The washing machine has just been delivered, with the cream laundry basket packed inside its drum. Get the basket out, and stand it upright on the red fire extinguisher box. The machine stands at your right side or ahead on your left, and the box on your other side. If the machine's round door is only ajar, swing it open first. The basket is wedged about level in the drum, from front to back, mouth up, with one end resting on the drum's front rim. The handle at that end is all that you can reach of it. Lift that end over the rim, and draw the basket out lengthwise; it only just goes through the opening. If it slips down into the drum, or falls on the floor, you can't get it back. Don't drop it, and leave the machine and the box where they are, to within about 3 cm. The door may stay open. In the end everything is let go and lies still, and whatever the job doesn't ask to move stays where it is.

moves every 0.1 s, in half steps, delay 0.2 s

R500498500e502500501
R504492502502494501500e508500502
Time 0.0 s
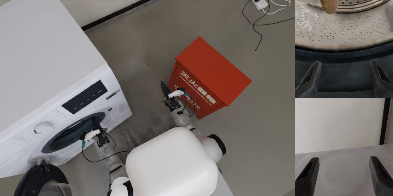C575 R521742337460514590502599486041e554720261 L429736293456506590498400505042e470719221

R506486501503486503500e519500502
R510478498503480503500e528498502
R510470493505472502500e534498502
R509462489506466505500e540496503
R508456482506460505500e544492505
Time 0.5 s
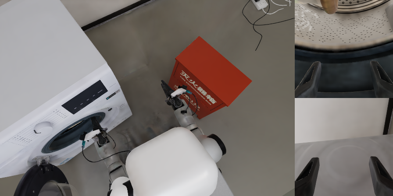C575 R521737337445510583501599489041e559720262 L429736293456506590498400505042e470719221

R506450472507456503500e547490504
R505448460508452502500e549486503
R501446450510446502500e550484505
R501446439509444500500e548480505
R503448431507442499500e547478504
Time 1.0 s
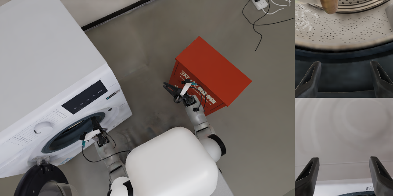C575 R522723328414501551499600496041e570717263 L429736293456506590498400505042e470719221

R504452425505442498500e542476504
R506458424503444497500e540476505
R509464427503448497500e533476504
R510470434502454496500e529480504
R511476443500462496500e523482504
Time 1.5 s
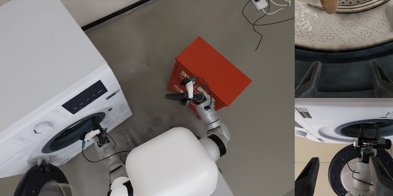C575 R522711308400501500501600501041e581711264 L429736293456506590498400505042e470719221

R510484458502472496500e517486501
R506492477501484498500e511492501
R503496493e504496500
hold
hold
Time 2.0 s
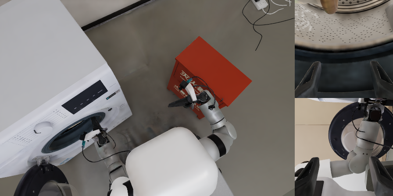C575 R524707298402503478503600502041e585708265 L429736293456506590498400505042e470719221

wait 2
L485498493497494501500e498500499
L449496472489482499500e495500496
L411492444481466498500e493500490
L399488423479458497500e492500488
L409488419481460498500e492500488
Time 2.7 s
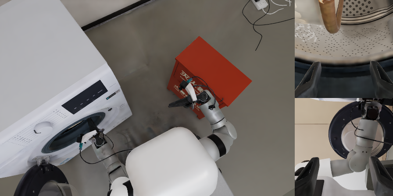C575 R524707298403503478503600502041e585708265 L419735287445513582495401513042e469719220

L441490442487474499500e494500493
L476494476494490499500e497500497
L495498496
hold
hold
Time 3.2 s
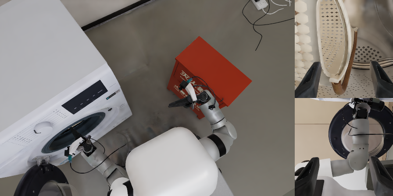C575 R524707298403503478503600502041e585708265 L406733275430522568490403521042e468719219

hold
L493502510503502503492
L487504518505506504492
L486504520505506502495
L487502518505504502500
L490502517
L488500517502502501500
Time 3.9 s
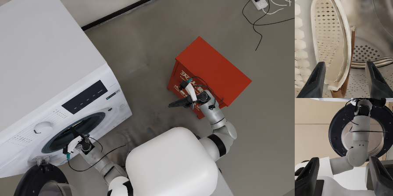C575 R524707298403503478503600502041e585708265 L403734279432518571494402518034e465718221

L489500515
L490500513502502501500
L492500512
L493500510
L493502510502502501500
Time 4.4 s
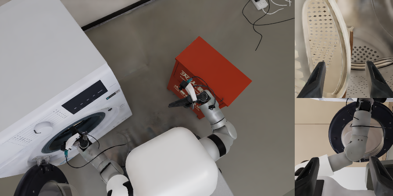C575 R524707298403503478503600502041e585708265 L401735282433516572495402517034e461716225

L492500507
L494500508
L495500506
L495500506
L495500506502502501500
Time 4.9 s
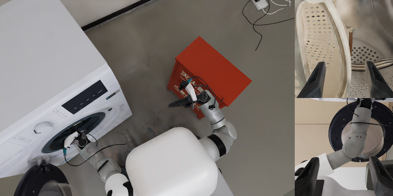C575 R524707298403503478503600502041e585708265 L399735284433516573495402517034e459714227

L497500507
L495500506
L495500506
L496500505
L498500505
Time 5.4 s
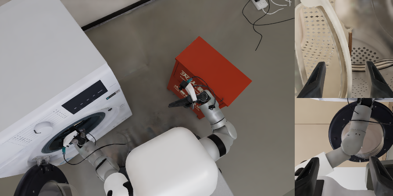C575 R524707298403503478503600502041e585708265 L398735286434515573495401516034e457712229

L497500507501502503500
L495500506
L496500505
L498498504
hold
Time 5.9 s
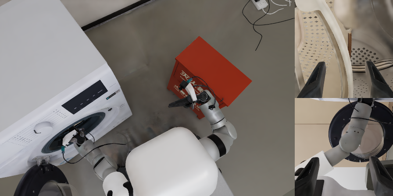C575 R524707298403503478503600502041e585708265 L397736287434514574497401516034e455711231

hold
hold
L499500502500500500466
L500500500500500500466
L500500500500500500482
L500500500500500500493
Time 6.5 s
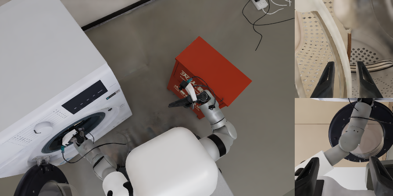C575 R524707298403503478503600502041e585708265 L396736287434514574497401516014e455710231

L502500501500500500493
L500500500500500500493
hold
hold
hold
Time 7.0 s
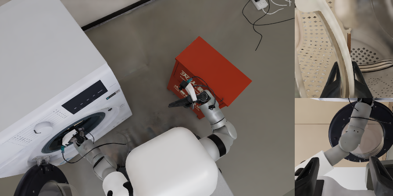C575 R524707298403503478503600502041e585708265 L396735287434514574497401516008e455711231

hold
L503488499504500500493
L503476497509498500493
L504470495513496501493
L504472495513496501493
L504472495511496501493
L502472495511496501493
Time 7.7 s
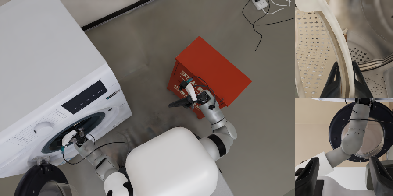C575 R524707298403503478503600502041e585708265 L398730287433508574497400509009e458713229

L502482496509498500493
L503492493504498500493
L507496490504498502492
L507496490
L507496490504498502493
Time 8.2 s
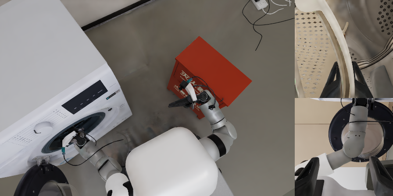C575 R524707298403503478503600502041e585708265 L399726285432504573498400503009e460715227

L506496492
L506496492504498502492
L503496493
L503498493504498502492
L503496493
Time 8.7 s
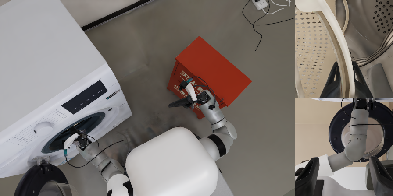C575 R524707298403503478503600502041e585708265 L401726283431502573499400501009e463716225

L503496493
L502496495502498501492
L502498495
L503496493504498502492e496502485
L503496493e496502485
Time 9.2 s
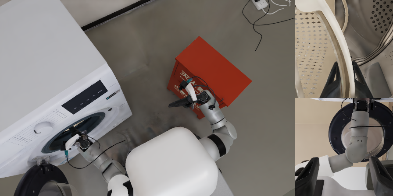C575 R524707298403503478503600502041e585708265 L402725282431500572500400500009e464717224

L504496495
L504496495502498501492
L504498495
L502498496
hold
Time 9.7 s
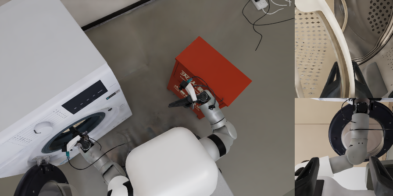C575 R524707298403503478503600502041e585708265 L403725281430498571500400498009e464718222

hold
hold
L507498490
L512500479
L514502474502498501492
L516502474
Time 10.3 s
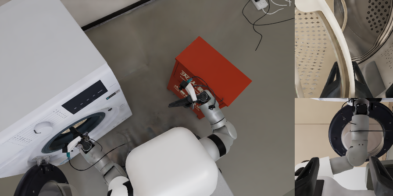C575 R524707298403503478503600502041e585708265 L404724279430498571501400498009e466718220

L515502476
L513502475501498498492
L514502474e509504467
L515502476e505502465
L515502476
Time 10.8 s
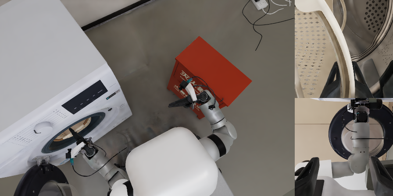C575 R524707298403503478503600502041e585708265 L408725272429497570500400496009e470720214

L517500477
L517502477
L515502476
L516500474
L518500475e507496466
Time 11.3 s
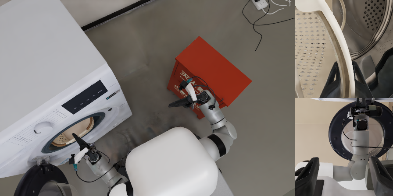C575 R524707298403503478503600502041e585708265 L413725266429498570501400497009e473720206

L517500477e505494465
L516500479498500499492
L515500476
L515500476499502497492
L513498475
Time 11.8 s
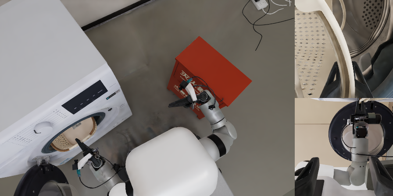C575 R524707298403503478503600502041e585708265 L417725260429498570500400498009e476719199

L514500474498502499492
L514500474e501488463
L514498474498504499492e499486464
L515498476
L513500475
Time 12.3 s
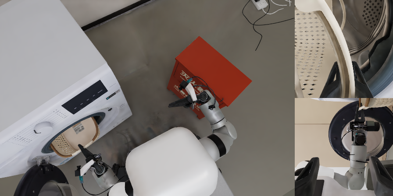C575 R524707298403503478503600502041e585708265 L421724254431500572499400499009e479717192

L512500475501502498492
L510500474501504498492
L510498474500506500492
L510498474
L511500472500504500492
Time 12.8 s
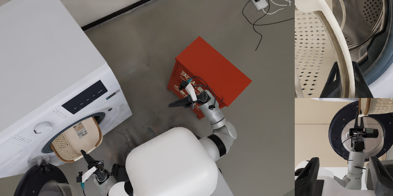C575 R524707298403503478503600502041e585708265 L424724247433501574497400499009e482714186

L511500472
L510500474500504500492
L509498476500506500492e500480476
L510500474e502480477
L510500474500504500492
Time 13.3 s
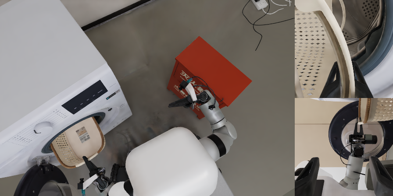C575 R524707298403503478503600502041e585708265 L427724241435501576497400498009e484710181

L511500472
L511500472502504501492
L510502474
L508504473500504500492
L509502471
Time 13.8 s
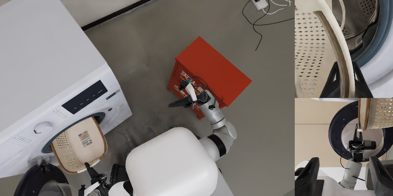C575 R524707298403503478503600502041e585708265 L430724234438500579497400497009e486705175

L508502473499502502492
L510502474499504502492
L511500472
L511500472498504499492
L511500472497506501492
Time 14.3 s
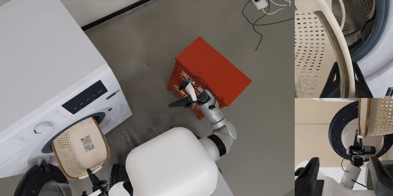C575 R524707298403503478503600502041e585708265 L432725227441499581498400497009e488701172

L511500472499506502492e516492499
L508500473e520494500
L508500473500502500492
L509500476
L505500485497502501492
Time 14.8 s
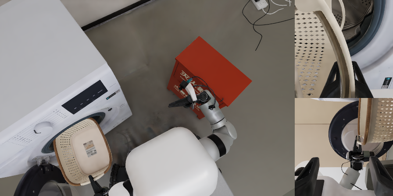C575 R524707298403503478503600502041e585708265 L435725221445499583498400497009e491698171

L508496488499504502492e515500505
L512494488502506501492e519500506
L510496487502504501492
L509494489500504500492
L509494489500504500492
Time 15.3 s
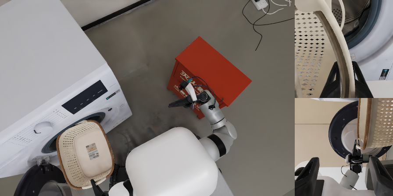C575 R524707298403503478503600502041e585708265 L438724217449498586499400497009e493696171

L510494492499506502492
L508496493e515502507
L506496492500502500492e517506510
L505496494502502501492
L505496494
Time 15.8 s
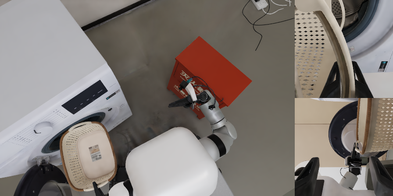C575 R524707298403503478503600502041e585708265 L440723215452499588499400498009e495694170

L505498494500502500492
L504498495
L504498495500502500492
L505496494e510504507
L505496494500502500492e510506507
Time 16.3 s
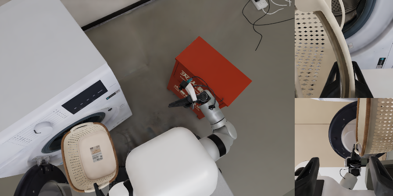C575 R524707298403503478503600502041e585708265 L442722214454498589499400498009e496694171

L504496495502502501492
L504498495
L504498495
L504498495500502500492
L504496495
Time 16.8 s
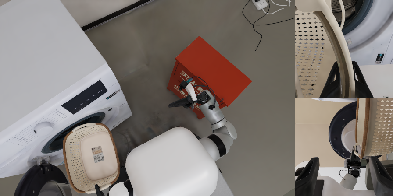C575 R524707298403503478503600502041e585708265 L443721213455498590499400497009e498694171

L502498495
hold
hold
hold
hold
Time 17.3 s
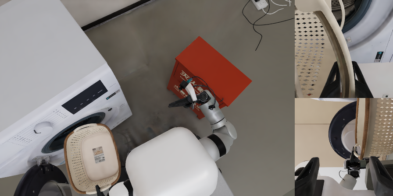C575 R524707298403503478503600502041e585708265 L444721212456498590499400497009e497693170

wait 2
L510500507502514501492
L521500516503524499492
L520500518503522499492
L505498513500528500492
L491496509496534498492e466516498
L481492502496536498492e460522501
L477488498500536500492
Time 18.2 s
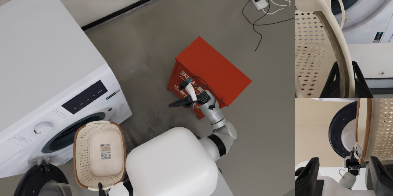C575 R524707298403503478503600502041e585708265 L447721215477498597498400497009e493693169

L485494500500522500492
L486492507499520502492
L484488510501528503492e463520509
L485488509501522503492e471522511
L487490514501516503492
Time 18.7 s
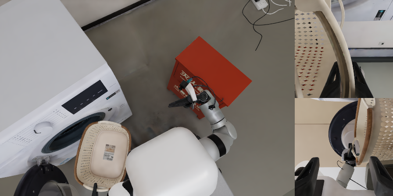C575 R524707298403503478503600502041e585708265 L442718216507499600498400499009e481696168

L489490519501520503492
L489486524501522503492
L492490518502518501492
L492490518499516502492
L492488523497518501492
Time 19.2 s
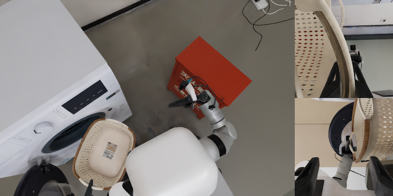C575 R524707298403503478503600502041e585708265 L440715219522498597500400498009e474698170

L494486523497520503492e470508513
L493486521497520503492e472508514
L497482521501516503492
L505480518503512503492
L508478517503512503492
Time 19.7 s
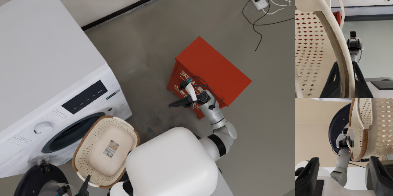C575 R524707298403503478503600502041e585708265 L438712225539501592502400500009e466699172

L505478518503512503492
L507476519504514502492
L506480516504512502492
L510488518502508501492
L512490521501508498492
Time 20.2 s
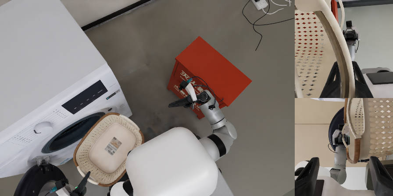C575 R524707298403503478503600502041e585708265 L440706229549499587505400497009e463698173

L513490524499508497492
L514492526500508500492
L515492525500508500492e496514514
L513490524501508498492e496514514
L513490524501508498492
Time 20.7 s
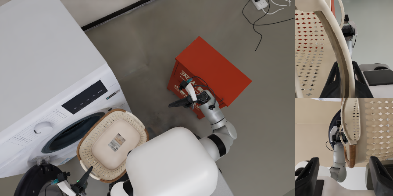C575 R524707298403503478503600502041e585708265 L444704235555499583504400496009e461699175

L513492524501508498492
L513496524501508498492
L515500525499508497492
L515502525497508497492
L515502525497508497492
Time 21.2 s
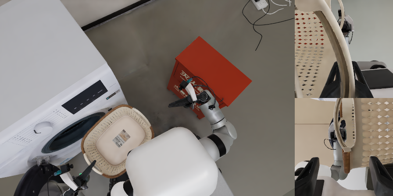C575 R524707298403503478503600502041e585708265 L447702241561497579501400495009e459702178

L514502526499508497492e494518522
L514502526499510497492e495520524
L517502525501510498492
L515504525499508497492
L509502515
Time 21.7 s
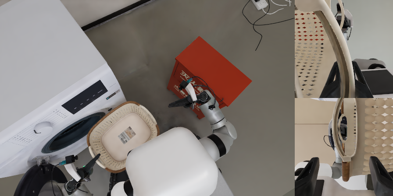C575 R524707298403503478503600502041e585708265 L451703247566496575499400496009e457704182

L509500513
L513502515498502499492
L516504514499504497492
L514504513
L511502514500502500492
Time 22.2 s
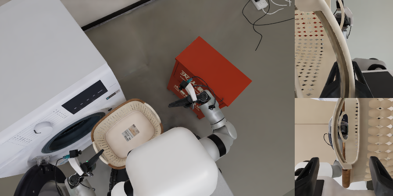C575 R524707298403503478503600502041e585708265 L454703251569496572497400497009e456706185

L510502511500504500492
L510502511
L508502510
L507500508499502497492
L507502508
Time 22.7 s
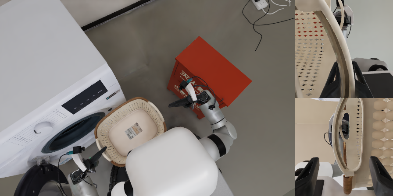C575 R524707298403503478503600502041e585708265 L457704254571496571497400497009e456707186

L507502508e507510510
L506502507
L506498505
L506500505500502500492
L506502507
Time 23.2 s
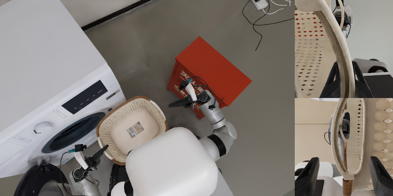C575 R524707298403503478503600502041e585708265 L458704255571495570495400497009e456708188

L506502507
L506502507
L506502505498502499492
L506502505
L504500506
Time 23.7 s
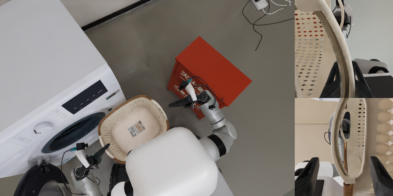C575 R524707298403503478503600502041e585708265 L460705257572495569495400498009e456709189

L504500506
L505502504501502498492
L504502502
L502500501
hold
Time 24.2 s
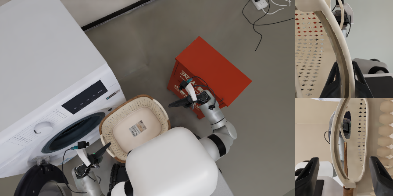C575 R524707298403503478503600502041e585708265 L460705257573494569494400498009e456709189

hold
R491494491500496500492
R482488485500492500492
R480486486500490500495
R480486486499490502500
R481490489499492502500
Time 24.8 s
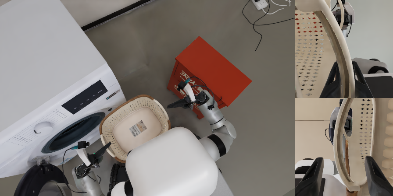C575 R522705296404503473503600502034e584708266 L461705258573494568494400498009e456709190

R482496492
R485500495
R485500495500498500500
R486500496e484512501
R489500495500498500500e485512500
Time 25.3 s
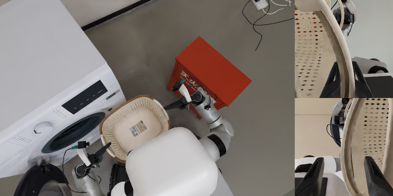C575 R517704294405503469502600501034e582709267 L461705258573494568494400498009e456709190

R489498495
R489498495500498500500
R490500498
R492500498500498500500
R492500498
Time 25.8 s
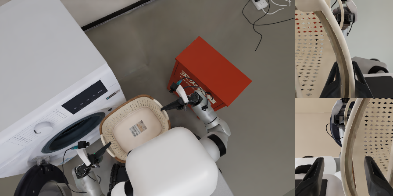C575 R515704293405503468502600502034e580711268 L461705258573494568494400498009e456709190

R493500497
R493500497
R493500497499498502500
R492500498
R494500499
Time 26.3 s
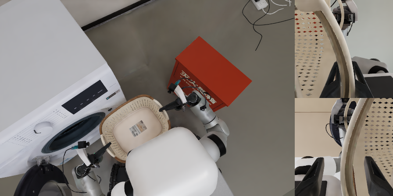C575 R513704292406502467502600501034e579711268 L461705258573494568494400498009e456709190

R495500498
R493500497
R493500497500498500500
R492500498
R494500499
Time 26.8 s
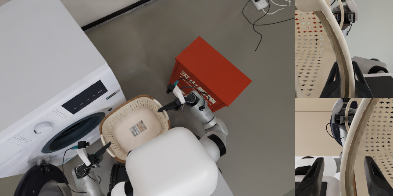C575 R512704292406502466502600501034e578712268 L461705258573494568494400498009e456709190

hold
hold
hold
hold
R500500500500500500467
R500500500500500500467
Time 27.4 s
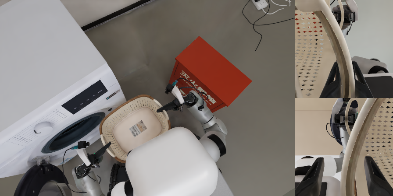C575 R511704292406502466502600501034e577712269 L461705258573494568494400498009e456710190

R500500500500500500482
R500500500500500500492
R500500500500500500492
R500500500500500500492
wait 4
L500500500500500500523
L500500500500500500523
L500500500499500502517
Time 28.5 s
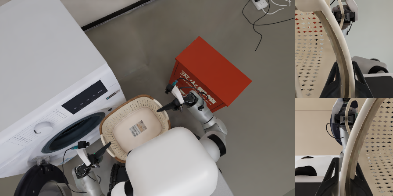C575 R511704292406502466502600501009e577712269 L461705258573494568494400498014e456709190

hold
hold
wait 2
R504500502 L495502498
R507500503498500504492 L492502494
R515500507 L491500491500498500500
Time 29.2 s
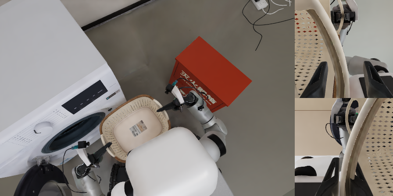C575 R511704292406502466502600501009e577712269 L460705257573495568495400498031e456709189

R518502508499502502492 L490500489
R518502508 L492500490501498498500
R516500507500504500492 L493500492501496498500
R515500507 L493498492
R513500506 L493498492
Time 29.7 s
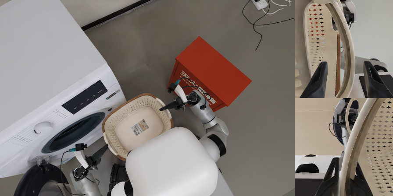C575 R514704293406500467500600500009e578711268 L458705255571495570495400498031e456709188

R513500506500502500492 L494500493500498500500
R513500506 L494500493
R511502505 L495498496
R509500504500502500492 L495500496500498500500
R509500504 L495500496
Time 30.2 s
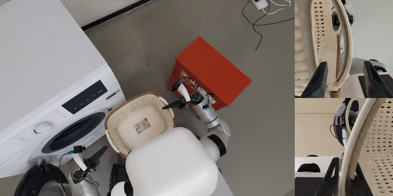C575 R518704295405499469499600500009e580710267 L456705254570495571495400498031e457708187

R507500503 L495500496
R507500503 L497500497
R507500503499502502492 L497498497
R507500503 L498498495500498500500
R507500503 L496500494
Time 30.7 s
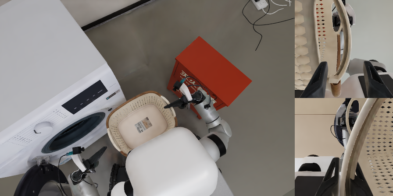C575 R519704296405499470499600499009e581710267 L455705253569495572495400498031e457708186

R507500503 L497500497
R507500503 L497500497
R507500503 L497500497
R507500503 L497498497501498498500
R507500503500502500492 L497498497
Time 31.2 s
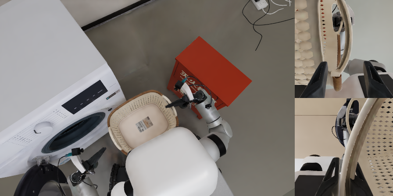C575 R521704297404498470498600499009e581710267 L455705252568495573495400498031e457707186

R505500502 L497500497
hold
hold
hold
hold
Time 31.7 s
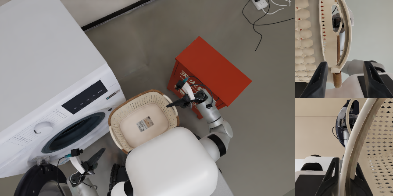C575 R522704297404498471498600499009e583708267 L454705252568494573494400498031e457707185

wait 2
R513494506500502500492e506496501
R542474519501506498492e521482503
R570446530501508498492e535468505
R584422527503508497492e541456508
R580412517505504498492e541452508
R564420505506500501492e532456506
R538448500e520472505
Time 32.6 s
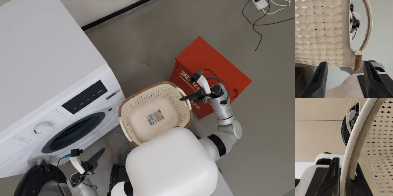C575 R539688303403498476498600501009e589702268 L454705252568494573494400498031e457707185

R514480498e508488502
R503496499
hold
hold
hold
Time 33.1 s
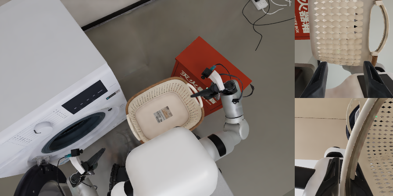C575 R544681303403499476498600503009e592698268 L454705252568494573494400498031e457707185

R504500506501504498492e500500500
R513496524503518499492e501500498
R532492545505538498492e502502492
R553488562503556497492e501504487
R578484571503570499492e503506484
R601484573504578502492e505506480
R624486565502584505492e504506477
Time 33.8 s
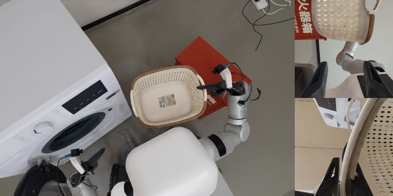C575 R555679315401501516502600506009e593699266 L454705252568494573494400498031e457707185

R640486551499584506492e504506477
R647490530497582507492e504504477
R642494512496574509492e503504479
R624498497496562509492e502504481
R596500491497548507492e502502486
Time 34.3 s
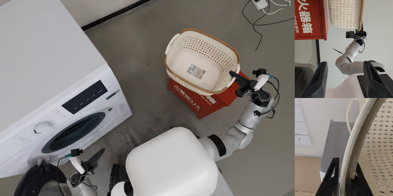C575 R591675327439497579501600504009e594700261 L454705252568494573494400498031e457707185

R557502491498528504492e500502491
R521502497499510502492e499502497
R504502500
hold
hold
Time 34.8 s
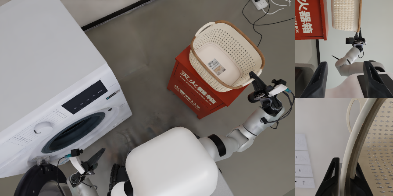C575 R604675325459497591498600503009e594700259 L454705252568494573494400498031e457707185

hold
R503506503501500498492
R504512506501498498492
R504514506501494498492
R504510506
R504510506501496498492
R502508505
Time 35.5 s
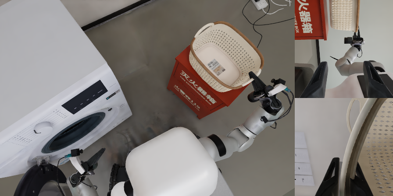C575 R605678326457496590498600503009e594700259 L454705252568494573494400498031e457707185

R500506504501498498492
R500506504501496498492e506492496
R502506505e508490497
R503506503
R501504503501498498492
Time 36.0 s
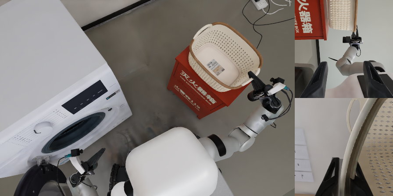C575 R606680328454496589499600504009e595699260 L454705252568494573494400498031e457707185

R501504503
R501504503500496500492
R501504503
R500504504
R500504504501498498492
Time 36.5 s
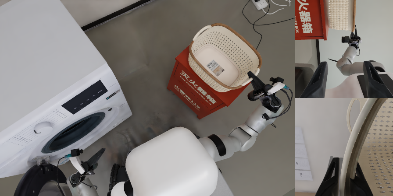C575 R606682328452497588499600503009e595698260 L454705252568494573494400498031e457707185

R501502503
R501502503501498498492
R501504503
R501504503501498498492
hold
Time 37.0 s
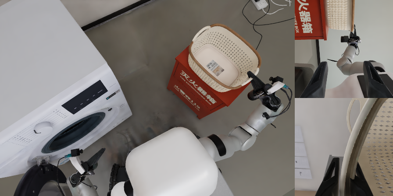C575 R607683329451497587500600503009e596697261 L454705252568494573494400498031e457707185

hold
hold
hold
R499500502500498500523
R500500500500500500523
R500500500500500500516
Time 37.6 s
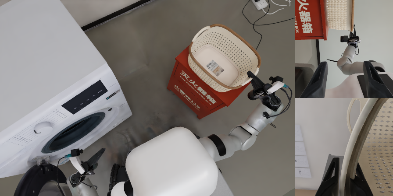C575 R607683329450497587500600504014e596697261 L454705252568494573494400498031e457707185

hold
hold
hold
hold
R505500489
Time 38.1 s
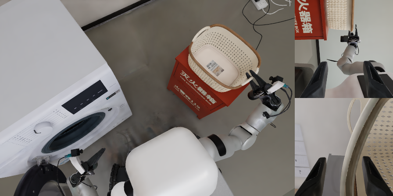C575 R607683329450497587500600504030e596697261 L454705252568494573494400498031e457707185

R512500479
R515502476
R515502476
R513502475
R513502477
R512502479
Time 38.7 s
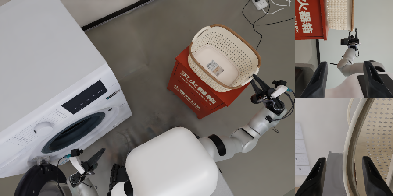C575 R610683323450497586500600504030e596697258 L454705252568494573494400498031e457707185

R512502483
R510492487504504502500
R508480486505508504500
R509478484506508505500
R510478483506508505500
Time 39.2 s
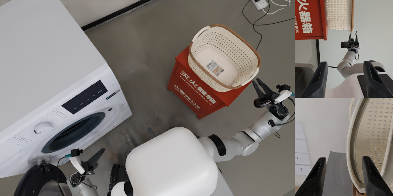C575 R612681319452495588499600506030e597697255 L454705252568494573494400498031e457707185

R511478485506508505500
R511478485507508503500
R507486490503506503500
R502496496
hold
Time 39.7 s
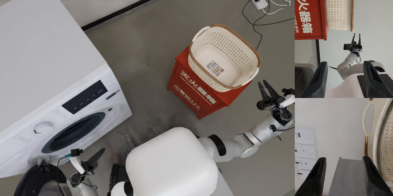C575 R615676316458488590497599511030e596698254 L454705252568494573494400498031e457707185

hold
hold
hold
hold
hold
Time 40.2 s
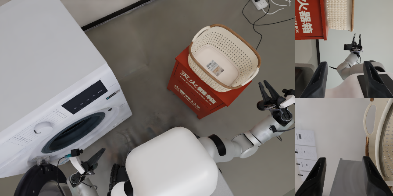C575 R615676316458489590496599511030e596698253 L454705252568494573494400498031e457707185

hold
hold
hold
hold
hold
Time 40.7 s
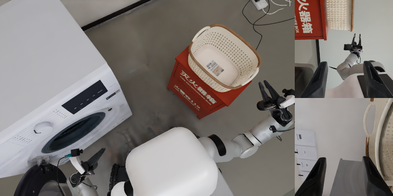C575 R615676316458488590496599511030e596698253 L454705252568494573494400498031e457707185

hold
hold
hold
hold
hold
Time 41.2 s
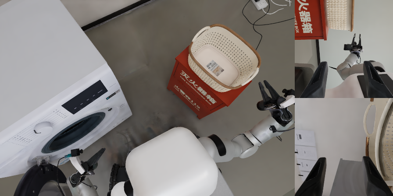C575 R615676316458488590496599511030e596698253 L454705252568494573494400498031e457707185

done
